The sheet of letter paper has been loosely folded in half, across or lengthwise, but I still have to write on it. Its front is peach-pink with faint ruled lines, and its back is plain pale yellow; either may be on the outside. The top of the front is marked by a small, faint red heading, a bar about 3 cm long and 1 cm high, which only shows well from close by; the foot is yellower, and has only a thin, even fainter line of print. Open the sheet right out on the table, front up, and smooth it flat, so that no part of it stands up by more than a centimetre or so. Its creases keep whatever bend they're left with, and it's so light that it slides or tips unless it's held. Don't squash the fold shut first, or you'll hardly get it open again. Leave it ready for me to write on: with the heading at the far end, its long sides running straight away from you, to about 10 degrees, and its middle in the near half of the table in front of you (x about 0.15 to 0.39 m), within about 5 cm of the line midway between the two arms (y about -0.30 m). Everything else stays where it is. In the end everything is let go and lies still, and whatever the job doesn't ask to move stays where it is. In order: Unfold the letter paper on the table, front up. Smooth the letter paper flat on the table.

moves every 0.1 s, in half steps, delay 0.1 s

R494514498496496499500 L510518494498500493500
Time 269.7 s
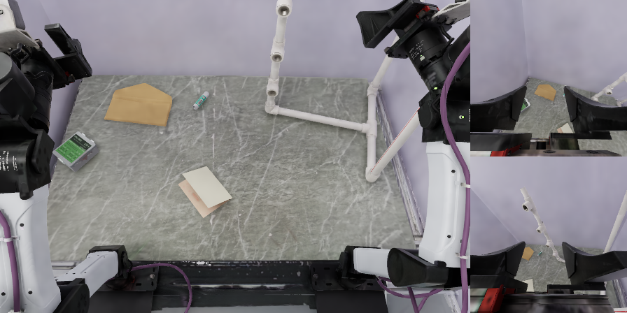C558 R571593389472487595590530530086 L421601371480496598597484519086

R488526499490492497500 L518536488497502489500
R478550496482484497488 L533566480494502478491
R469566491476478496488 L543582472493502471491
R461584491472472494483 L550586462496500464487
R458590488469468493491 L549590459495496457493
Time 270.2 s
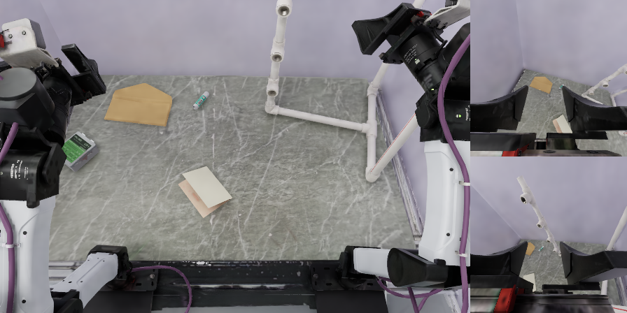C558 R568604390465500594588534533070 L430617367486507599595473515074

R454590485469466491486 L544594462496492455488
R453586481471464492491 L541598466494490455492
R452592485469464491486 L541606472492488454488
R453600489467464493491 L539600471492486452493
R453602491467464493486 L538598469492486452489
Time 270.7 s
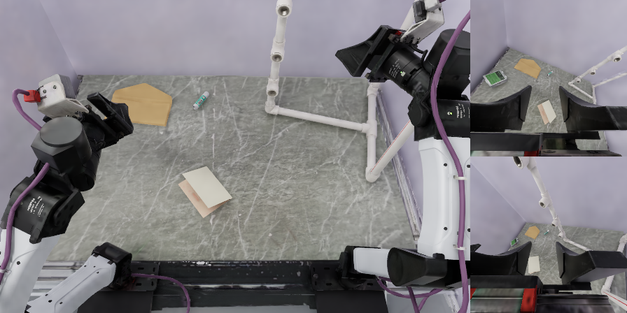C558 R563618389451516586583538540051 L441637360492517598588454515059

R449602488467462493491 L538600469492486452493
R448600486467460493485 L536604468490486452488
R447596483469460493491 L538608469488486453493
R447596481469460493485 L538606469488484453488
R448596479466460495491 L540608469490484454493
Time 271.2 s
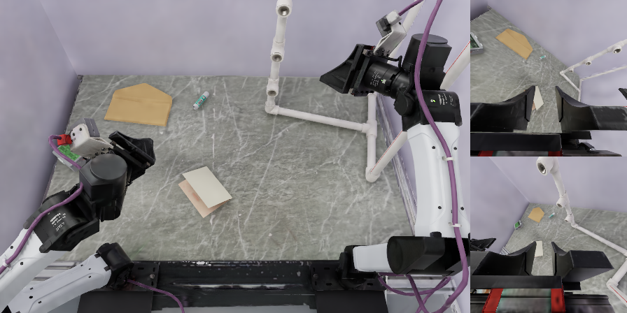C558 R555637389437536568576545547029 L454661353500528596572433519042

R448594477468460495486 L538610473491484456490
R450594478468460495491 L535610479491484456494
R449594475468460497485 L535608487493484459495
R449594475468460497491 L538604492494486461500
R451590474469462500491 L545602496498488462500
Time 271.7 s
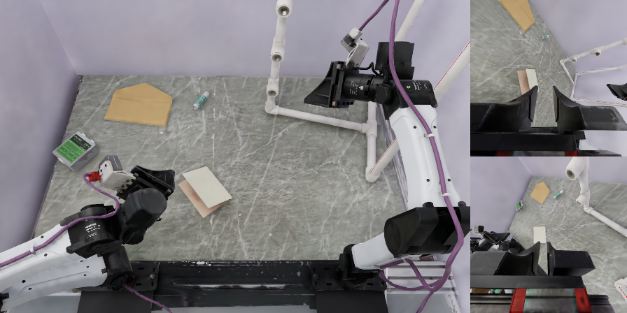C558 R547655389427551547569553550009 L464686347505537593556422527034

R451586474471464500500 L552602500500490463500
R457572474475468501500 L551594504501490467500
R461560475481472501500 L550582508501490467500
R467544476487478503496 L543556510505492468500
R473530478488482505500 L539542509506492471500
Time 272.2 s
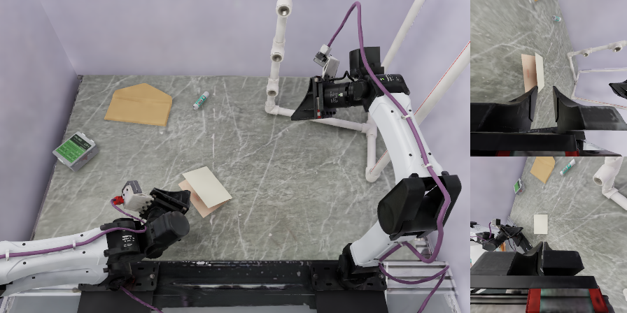C558 R542668387424558531564558551000 L471707346508541591548418533034

R478516482492486506500 L533522507507494473500
R483506485494488507500 L527508507506496477500
R483502485496488505500 L516496509507494483500
R484500483496488507500 L509490507505496489500
R484500483496490507500 L503490505506496493500
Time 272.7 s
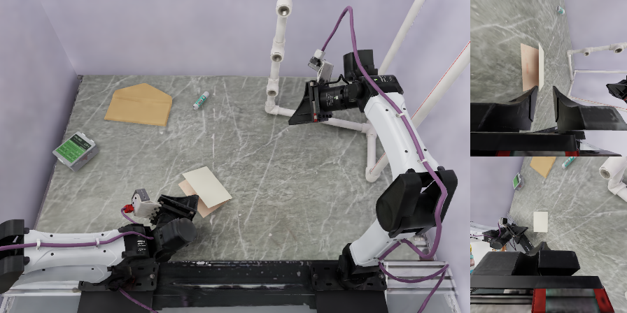C558 R541670387424558528563558551000 L475712347511539591538413532034

R485500486496490507500 L499494504504496499500
R487500486496492505500 L497496503
R491502489497494503500 L495498503
R495502495 L495498503
L495496503
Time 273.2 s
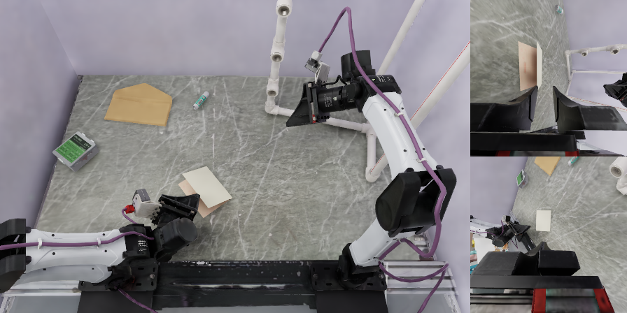C558 R539670385421556524559561553000 L475711347511538592537413532034

L495496503
L497498503
hold
hold
hold
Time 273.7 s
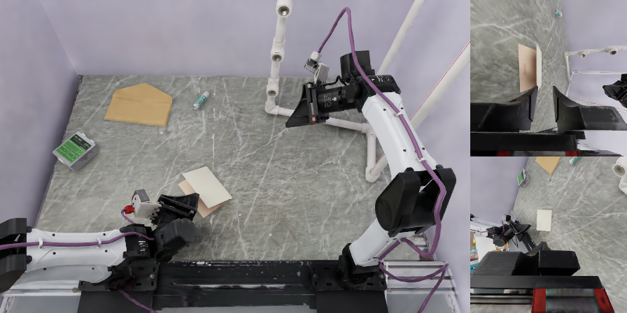C558 R539670385421556524559561553000 L475711347510537592536412531034

L503522511
L507546521
L510562532497502503500
L515560537
L529532545498508491500
L539514548502512484500
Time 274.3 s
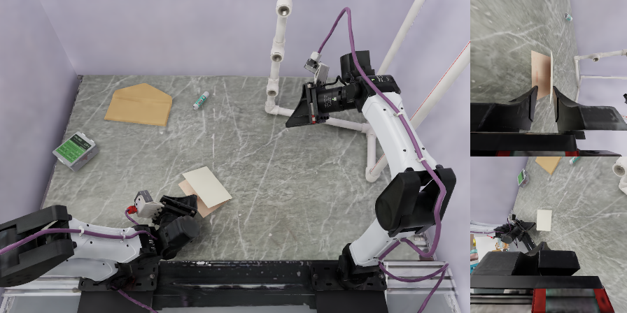C558 R539670385421556524559561553000 L472724353502541591543417536034

L539502552505512483500
L539498548504514485500
L537492537504514487500
L539476523504514487500
L539468515504514487500
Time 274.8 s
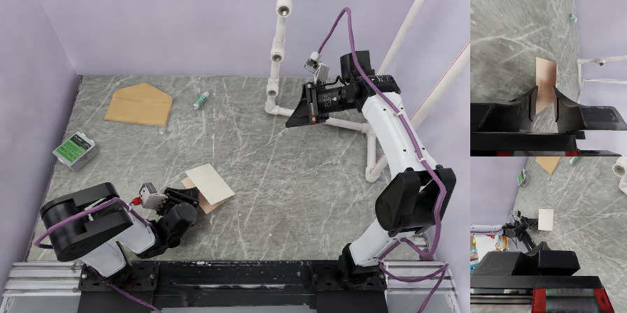C558 R539670385421556524559561553000 L474728360504541591541416536034

L537470510503512488466
L530474510503510490466
L525480507502508492478
L523484506502508494500
L523482506502508494500
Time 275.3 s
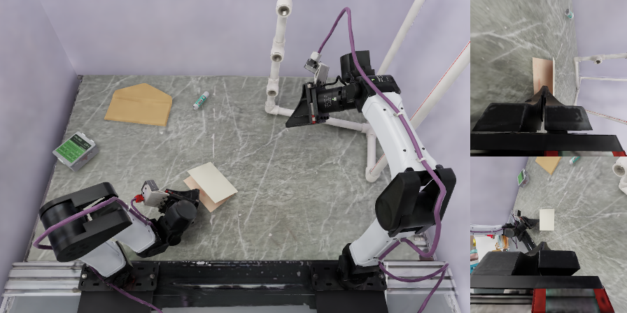C558 R539670385421556524559561553000 L476726361506540592541415534000

L523482506502508494500
L519474505502506494500
L512472503501504496500
L504472501
L497480497
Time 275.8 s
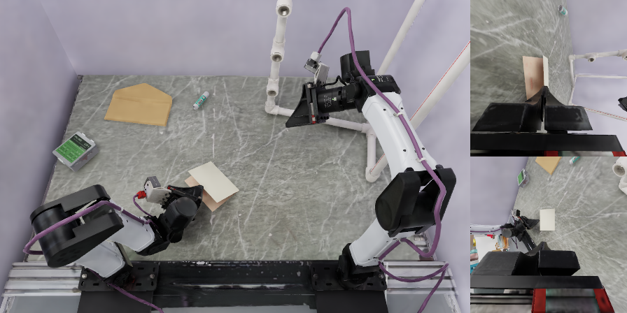C558 R539670385421556524559561553000 L479720362511536593536412530000

L493496496494500507500
L493510494493500509500
L493520494493500509500
L493520494494500507500
L495516496494500507500
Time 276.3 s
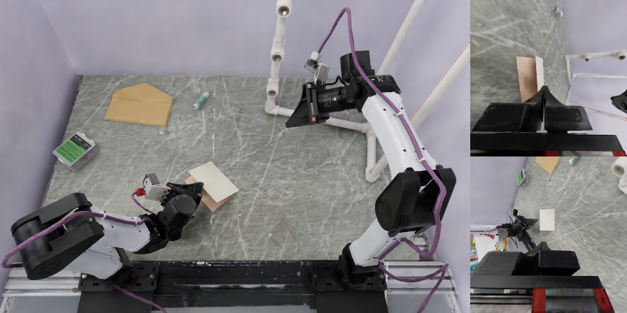C558 R539670385421556524559561553000 L479717362511536592537412530000

L495516496495500505500
L497514497495500505500
L498508499
hold
hold
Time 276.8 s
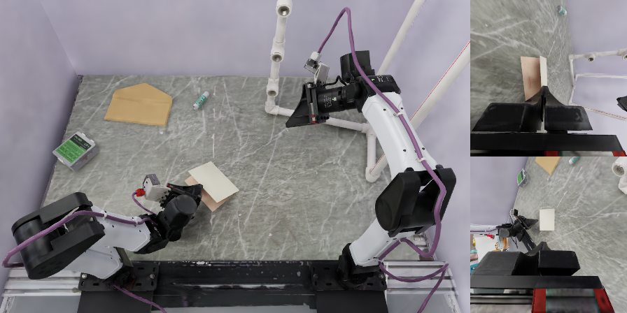C558 R539670385421556524559561553000 L478720361510539591540414533000

hold
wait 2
L501502498503496497533
L499508496504494495533
L497510495506492493528
L495504496508488492500
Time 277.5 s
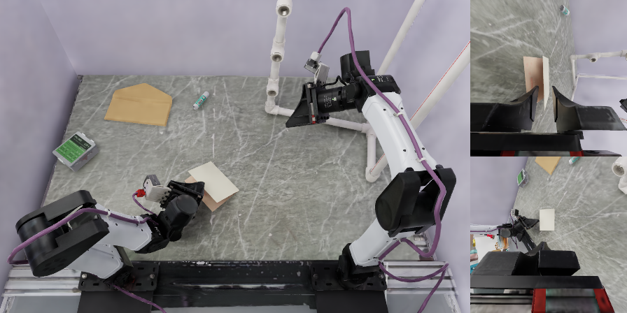C558 R539670385421556524559561553000 L478722362508541591539415535033

L493500494511486491500
L489502493511486491500
L492504500510488492500
L493504509508490494500
L499504512507492496500
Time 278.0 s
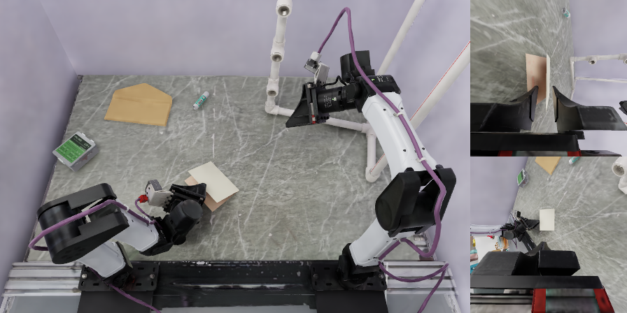C558 R539670385421556524559561553000 L479725361506539592535413534033

L504498516507494496500
L510494517507496496500
L513490520510496494500
L511488520510496494500
L510492517507496496500
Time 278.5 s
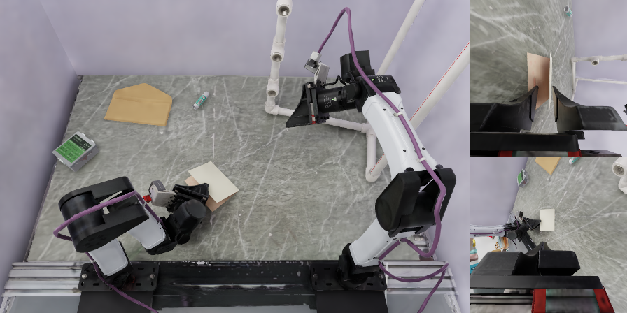C558 R539670385421556524559561553000 L481727363505538592534413534033

L508490517507496498500
L510490517507498498500
L505492512506498500500
L500492506
L499490504
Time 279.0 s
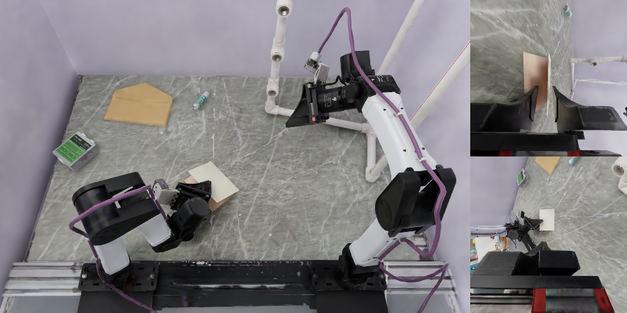C558 R539670385421556524559561553000 L483728365505538593533412534033

L499488504
L499488504
L497490503
L497490503
L498492501
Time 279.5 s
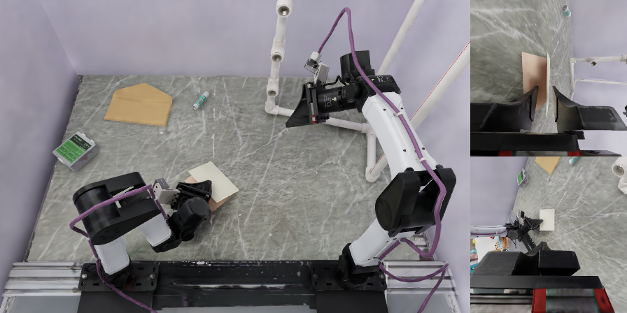C558 R539670385421556524559561553000 L483727366506536593533411533033

L496496501
L494498500
L496498499
hold
L496502499
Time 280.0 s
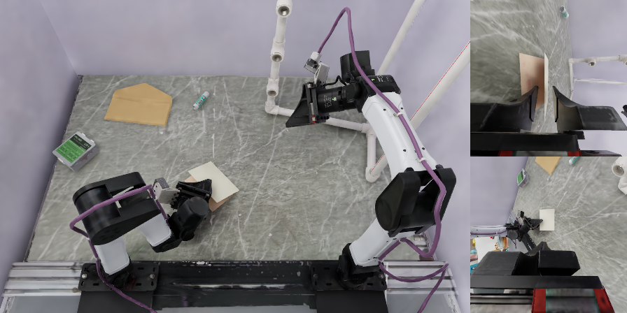C558 R539670385421556524559561553000 L483726366504535594533411532033

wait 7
L500496500
L504490501
L504490501500500500467
L502496501498500501467
L502504501497500503479
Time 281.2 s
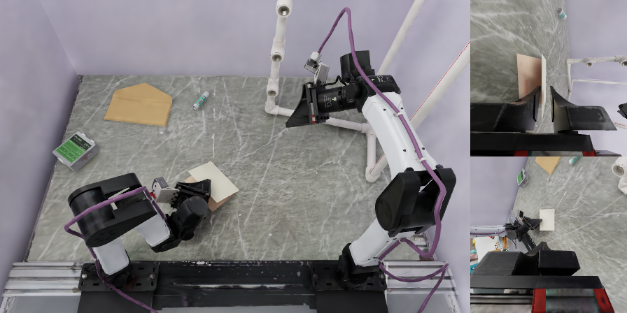C558 R539670385421556524559561553000 L483724366505534594532410531000

L502506501
L502504501
L503502503
L503492503
L504480501
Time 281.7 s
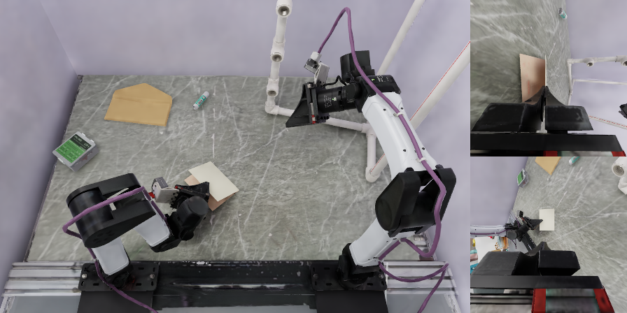C558 R539670385421556524559561553000 L483724366504535594533411532000

L502472501
L504466501
L504478501
L502494501
hold
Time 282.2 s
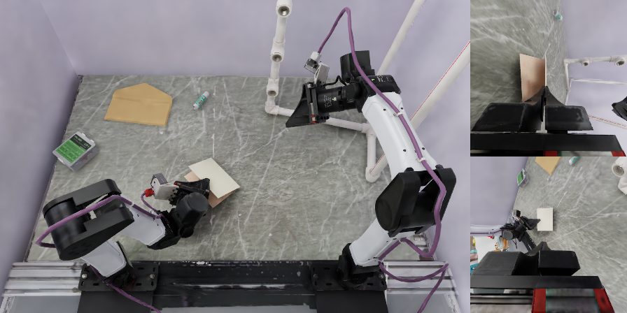C558 R539670385421556524559561553000 L483719366505535594533411532001

L502504501
L503500503
L503498503
L505496504
L505498504
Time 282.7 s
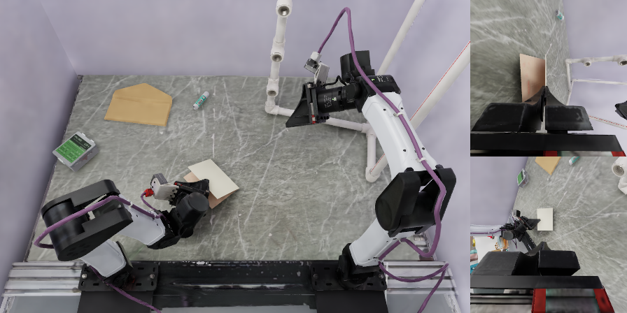C558 R539670385421556524559561553000 L483720366504536593534412532001

L503498503
hold
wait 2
R498502499 L504498501496504505500
R498506499498498499500 L510492501495508509500
R496510499 L518482503493516519500
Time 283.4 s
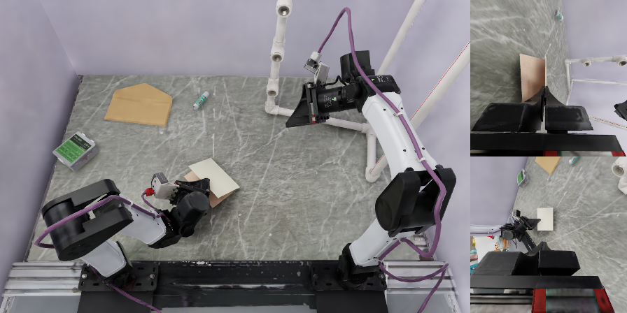C558 R539670385421556524559561553000 L483719367504536593535412533001

R492516498496496499500 L527474501491526526500
R490520497494496498500 L529472500488532536500
R488524497494494498500 L530476496484538543500
R487526494494494498500 L529486491482540549500
R485526494494492498500 L527492487480544550500
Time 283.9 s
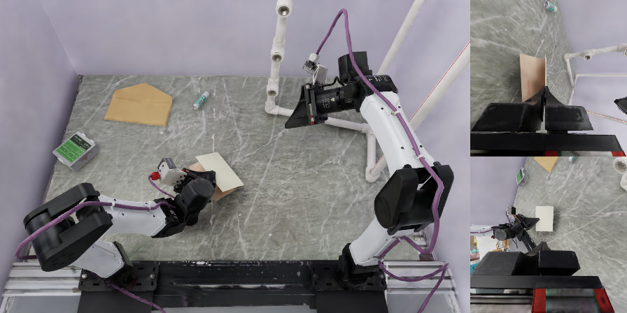C558 R538673385421557522559562551000 L489711370510541591550419531001

R485524494496492499500 L523496486482544551500
R485524496496492499500 L521498483482546549500
R485524494498492499500 L521496485483548547500
R485524494498490499500 L521494485483548545500
R485524494498490499500 L521492485484550543500
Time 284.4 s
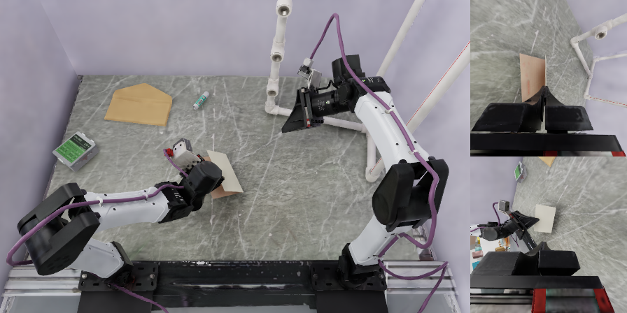C558 R537677385421559518559564550000 L493709370517552584574437524001

R485522496498490499500 L519496484486550542500
R483522493498490499500 L517504482486552542500
R483522493498490501500 L517510482484554541500
R483524493496490501500 L517510484485554539500
R483524493496490501500 L517506484486556536500
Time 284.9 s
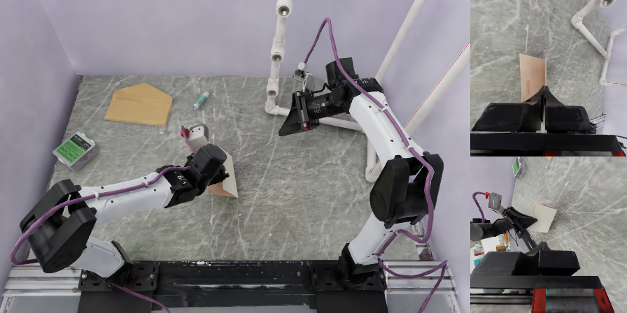C558 R535682385421560514558565550000 L497706370526563573591458505001

R483522493496490501500 L515504483489556532500
R482520491498488501500 L515504483489558532500
R484520491498488501500 L515504483490558528500
R484522491498488501500 L516502486491560526500
R482522491498490501500 L514502485491560525500
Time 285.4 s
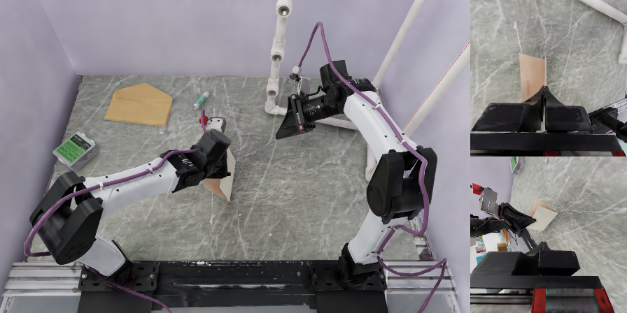C558 R534685385421561510557566549000 L499706370532571562595472483001

R482520489498490501500 L514500485494562523500
R482520489497490503500 L514498485494562521500
R482520491495488503500 L514498485495564519500
R484522491495488503500 L513496485494564515500
R482520491495488503500 L514498485494564513500
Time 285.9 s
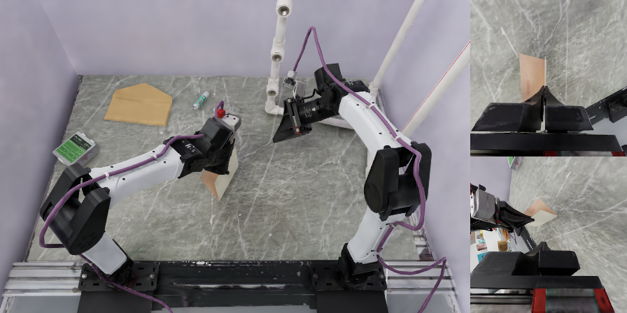C558 R532691385422562506556567549000 L501706371540579547587484453001

R480514488497490503500 L513498485495566511500
R480512488499490504500 L514498485496566507500
R480514488499490504500 L514500485496566505500
R480518488497490503500 L514500485498566501500
R480520488497490503500 L517502484500568500500
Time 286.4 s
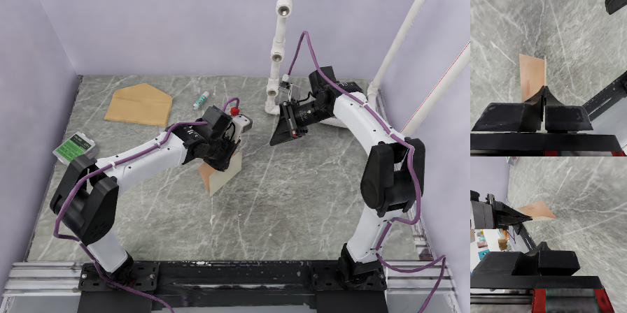C558 R530693385422562504556567549000 L501707371547582533571488431001

R480520488497492503500 L519502484499568496500
R482520489497492503500 L519502484500568494500
R482520491497492503500 L520504487501568490500
R482520491497492503500 L518508486502568486500
R482520491497492503500 L521510485503568482500
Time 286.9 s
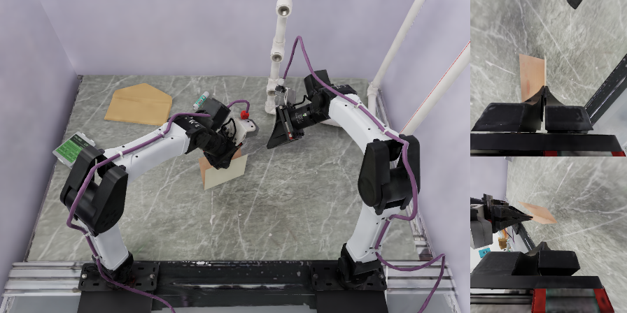C558 R528697384422563501555568549000 L502709371555582515542488410001

R480520488497492503500 L521514483503566480500
R480520488497492503500 L525514484506566477500
R482518489497492503500 L525510484504556478500
R484518489495494505500 L523502484503546480500
R486514490495494505500 L521496483500532484500
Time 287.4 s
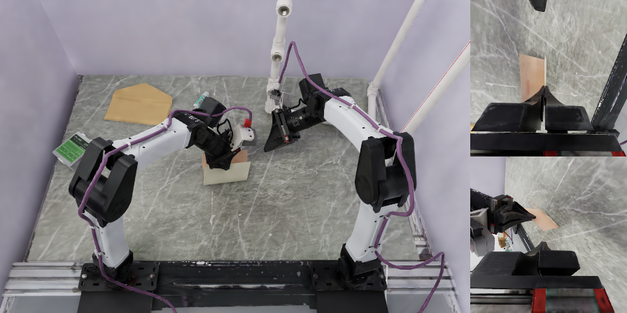C558 R527701384422563500554568550000 L503713372562578502517490402001

R486512490497494503500 L516496480497524487500
R485506487497494503500 L514494479494516490500
R485504487496494505500 L514494481494512490500
R487502488496494505500 L512494480494510492500
R491502489497496503500 L511494484494510492500
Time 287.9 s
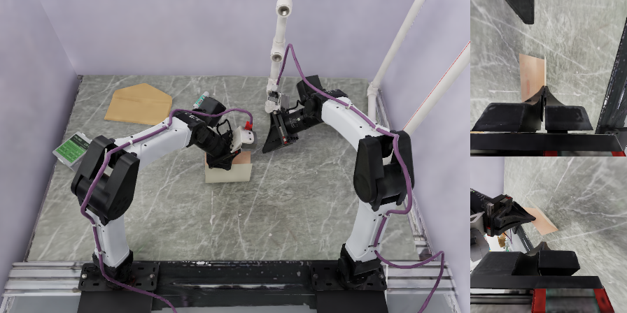C558 R526702384422563499554568550000 L504713371565576498509490401001

R491500489495496503500 L510496488495506495500
R491500487495496505500 L507496491497504495500
R491500489495496503500 L503496497
R492498490497496503500 L502498499
R496498493
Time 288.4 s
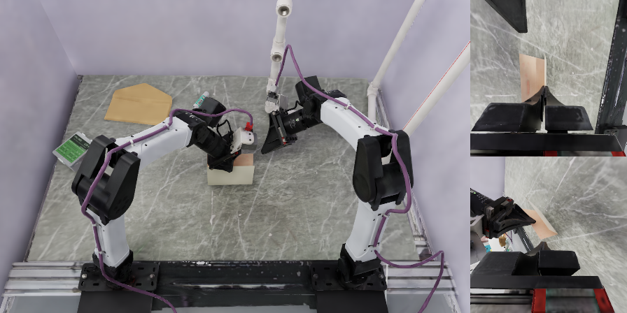C558 R525703383421562497552569550000 L505713369567574495506488401001

R500498494
R501498496
hold
hold
hold
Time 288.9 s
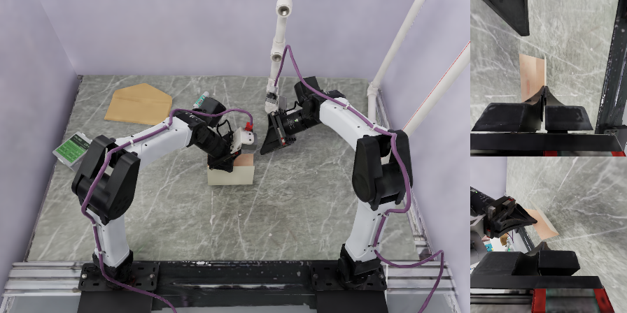C558 R525702383421561496552570550000 L505713369567574495506488401001

hold
hold
hold
R490510497
R479520494
R467528493
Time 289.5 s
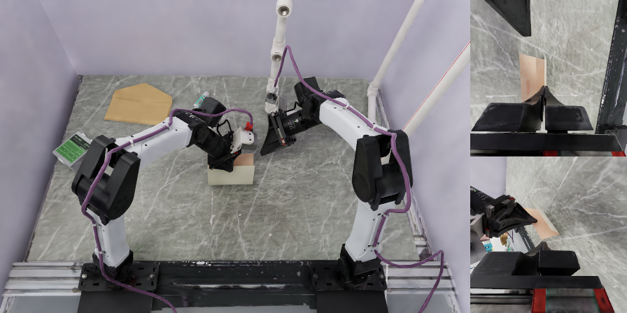C558 R524704382421561495551570550000 L505712370567574495506488401001

R457526497
R455524504504504501500
R456526509504508499500
R469518514504508499500
R483514518504508499500
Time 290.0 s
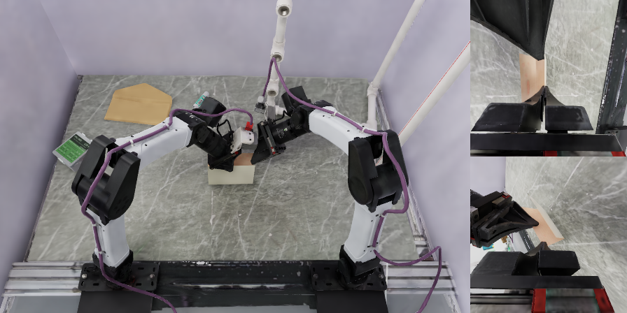C558 R516708378420560492549571550000 L505713369567574495506488401001

R490518528505508497500
R493530533503508497500
R492540537504508495500
R489542539504508495500
R487544548505506495500 L499500498502500501500
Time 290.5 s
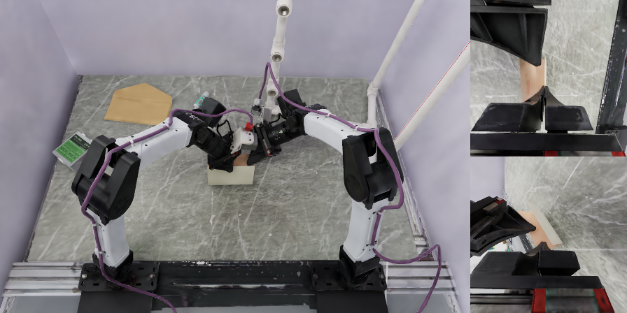C558 R515713379420560492550572549000 L505713369567574495506488401001

R482548557507506498500 L499500496506500502500
R480552565509506498500 L499500496508500500500
R478550571513506499500 L501496496511500499500
R482544566515506500500 L502494499511500499500
R485536562515506500500 L507496498511500499500
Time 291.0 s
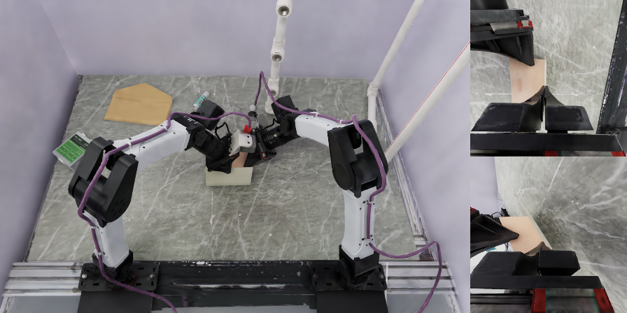C558 R513726384421561491550573546000 L503714369566575498507491401001

R487530555515506500500 L509496498509500498500
R491514549515506500500 L506496500506500500500
R492510545513506499500 L506496502506500500500
R492508543513506499500 L506498502
R493512542513506499500 L504498499
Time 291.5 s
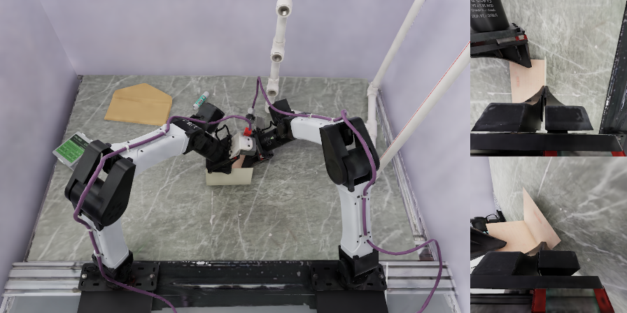C558 R512732387421560491550573547000 L504714368566575501507495400001

R495514540511506499500 L505498497
R496514538511506499500 L502498499504500499500
R496514536511506499500 L501498498
R496514538511506499500
R496514536511506497500
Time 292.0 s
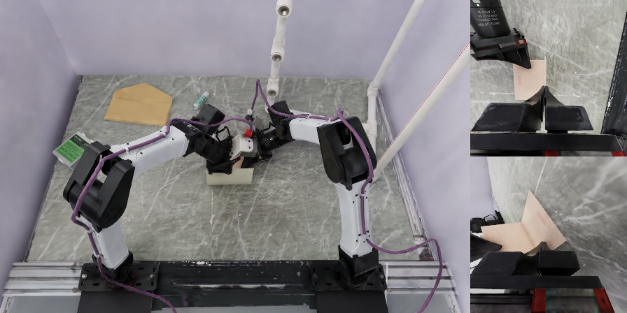C558 R512734387420560491549573548000 L504714368566575502507497400001

R499512535509506496500
R501512535510506494500
R501512535510506494500
R501512535510506494500
R501512534510506494500
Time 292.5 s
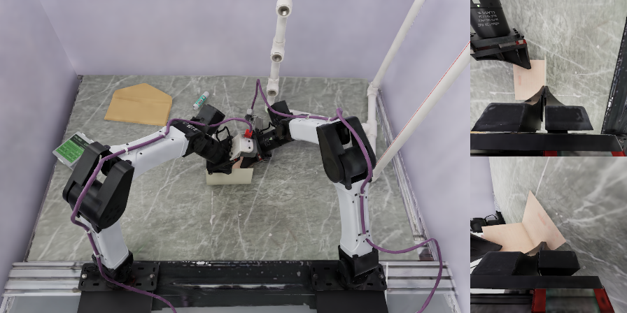C558 R511733388420559492549573548000 L504714368566575503507498400001

R502512530510506494500
R504514524508506494500
R506512516506504493500
R505512514506504493500
R506512510505504495500
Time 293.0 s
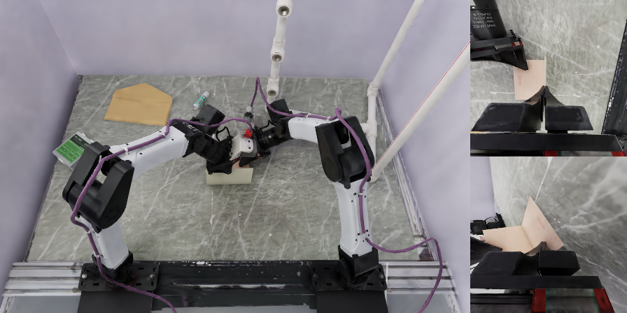C558 R511733390419559494549572549000 L504714368566575503507498400001

R506512508504502495500
R507512506504502495500 L503500497
R506512502502502494500
R506512500
R506512500
R508512500
R508510500 L505502468496500499540
R508510500 L509506438494500500540
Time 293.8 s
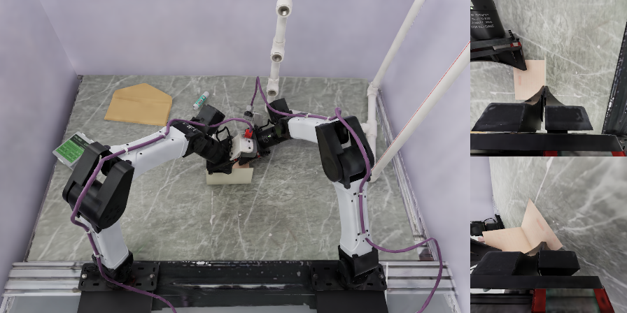C558 R510734391419559495549572549000 L504714366566575502506497400022

R506512500 L507506438494500500540
R506512500 L505512437490498499529
R506510500 L501522442487494501525
R506510500 L496528455487494503514
R506512500 L499538452485496502500
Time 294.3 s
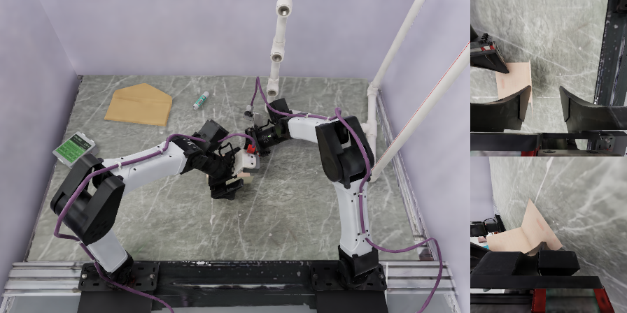C558 R510733391419559495549572549000 L506715352567574496505491401066

R506512500 L503542453485496500500
R509512498 L499538465489496501500
R509512498 L500544469491496502500
R509512498 L503542482494496498500
R507512498 L502542486
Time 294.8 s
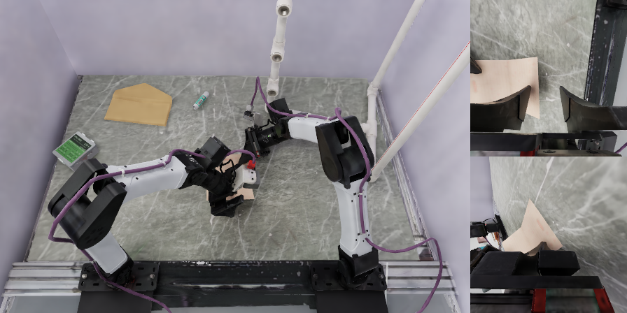C558 R510733392419559495549572550000 L506722343566574492505485401066

R507512496 L501544490
R507512496 L503540497
R507512496 L502540501
R507512496 L499540504
R507512496 L497542503498496506500
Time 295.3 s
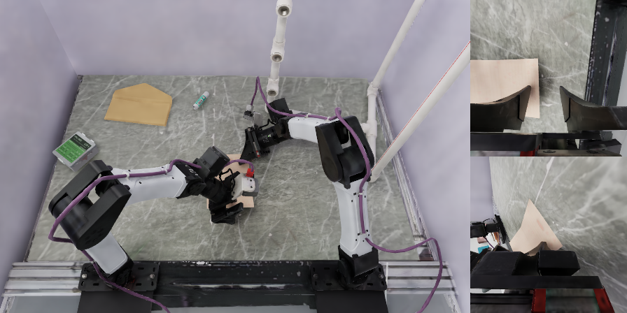C558 R510733392419559495549571550000 L507726341568573493505485401066

R507512496 L497544503496496505500
R509512496 L495546503496498507500
R509512496 L493546504496498507500
R509512496 L491544504498498508500
R507512496 L491538504498498508500
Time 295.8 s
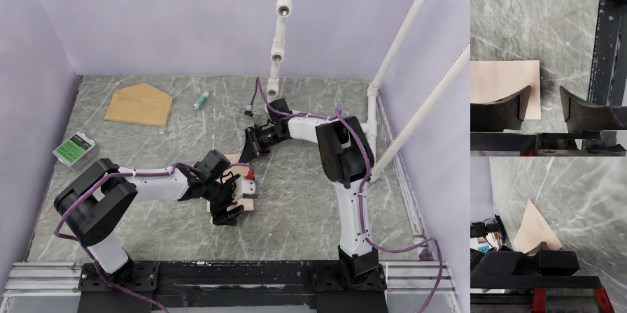C558 R510733392419559496549571550000 L507729341569572493505485401066

R507512496 L491532504498498508500
R507512496 L491530504498498508500
R507512496 L491528504498498508500
R507512496 L491528504498498508500
R507512496 L489528503496496507500
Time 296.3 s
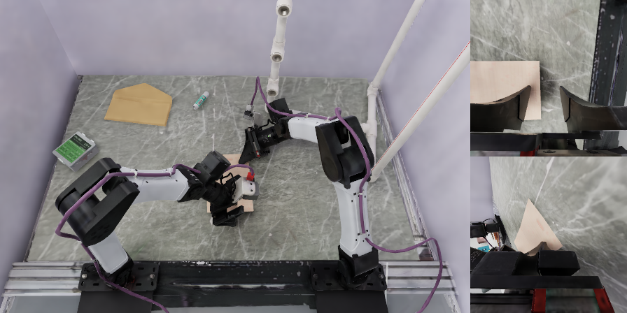C558 R510733392419559496549571550000 L507730341569572492505485401066

R509512496 L489526503498496508500
R509512496 L491518504498498506500
R509512496 L491512504
R508512494 L491512504
R508512494 L491512502
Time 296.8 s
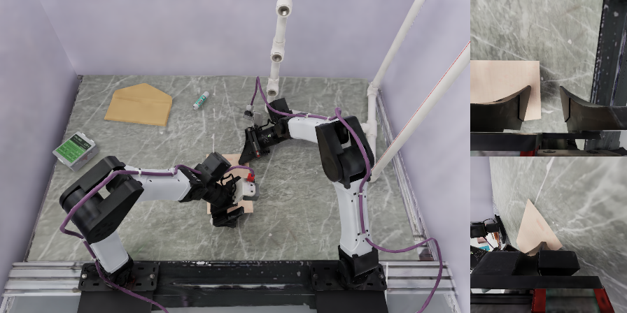C558 R510733392419559496549571550000 L507731341568573492505485401066

R507512496 L492512500
R512502495 L490502499
R514492494 L488494499
R522474489500500494514 L479476500
R530456483500500494506 L471458500
R541442478500500494508 L460444501498498506500
R551434475 L457430507
R558416464498498501510 L459420514
R558404454496496505507 L456416515505502497500
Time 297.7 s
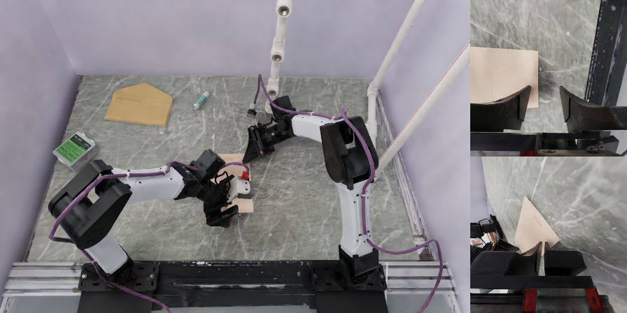C558 R516731393423564498555567550009 L501727341565575492508483402066

R556398447495494509511 L453416512503504497500
R555400443495494509507 L449418505501506496500
R548410441493494511509 L456424500502508494500
R542418439491494510505 L461432498500508494500
R528428445490494512505 L472442494500508494500
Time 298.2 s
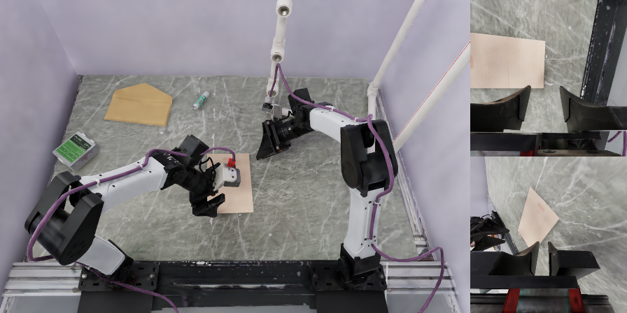C558 R528720390425566500557565551024 L491716344565576494510484402066

R518436449492494512500 L481450495500508494500
R507446452492494514500 L491458493502508494500
R500450456494494515500 L499462496502508492500
R497450460494494515500 L504464499502506492500
R496450464494494515500 L506462502505506491500
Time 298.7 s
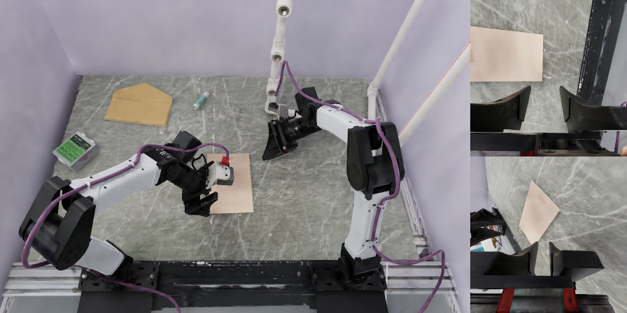C558 R530719388425567499557565550025 L488715343564577492508482402066

R495450465494496515500 L508462502505504491500
R494448467494496515500 L508464502505504491500
R493450471496496515500 L507468504505502491500
R491460479496496515500 L504478501502502494500
R492476485496496513500 L500492500
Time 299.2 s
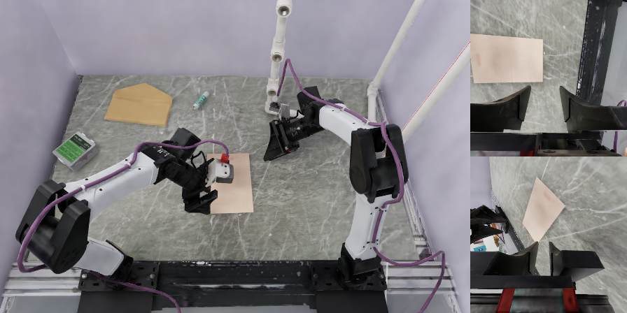C558 R530713385423564498554567551025 L489710344567574493506485401066

R492494490495498509500
R495502495 L499504498
R498504499 L500506500
R499502504 L500504500
R499502504 L500504500
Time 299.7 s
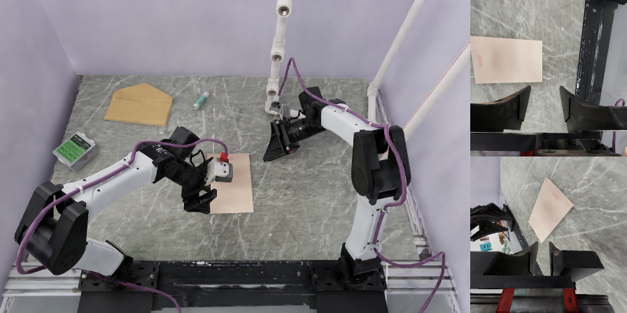C558 R529712383421561495551570550025 L489710343567574492506484401066

R500504506 L500504500
R501504504 L500504500
R499504504 L500504500
R499504504 L500504500
R501502504 L500504500
R501504504 L500504500
R499504502 L499504502
hold
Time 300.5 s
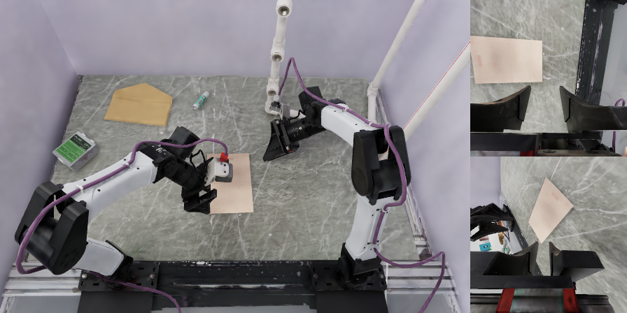C558 R529712383421561496551570550025 L489710343567574492506484401066

hold
hold
hold
hold
hold
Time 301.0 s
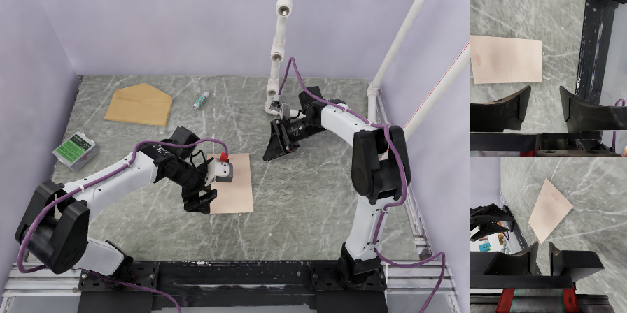C558 R529712384420560496551570550025 L489710343567574491506483402066

hold
hold
hold
hold
hold
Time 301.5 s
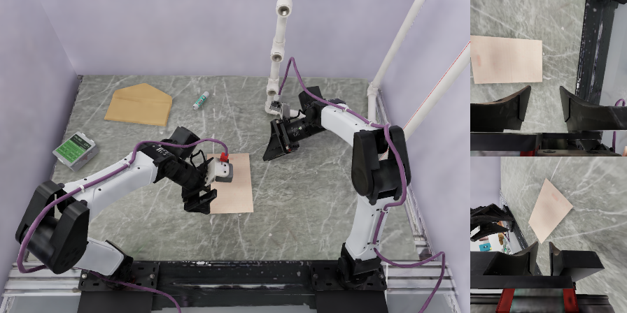C558 R529712384420560496551570550025 L489710343567574492506484402066

hold
hold
hold
hold
hold
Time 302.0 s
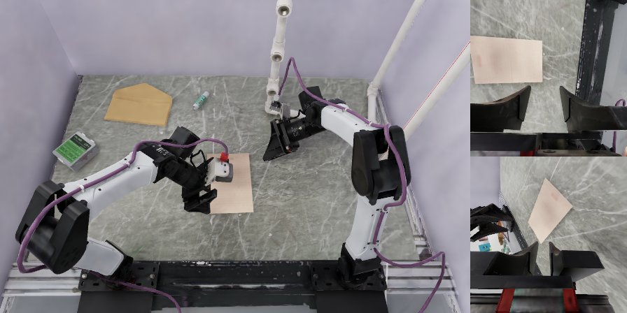C558 R529712384421561496551570550025 L489710343567574492506484401066

done
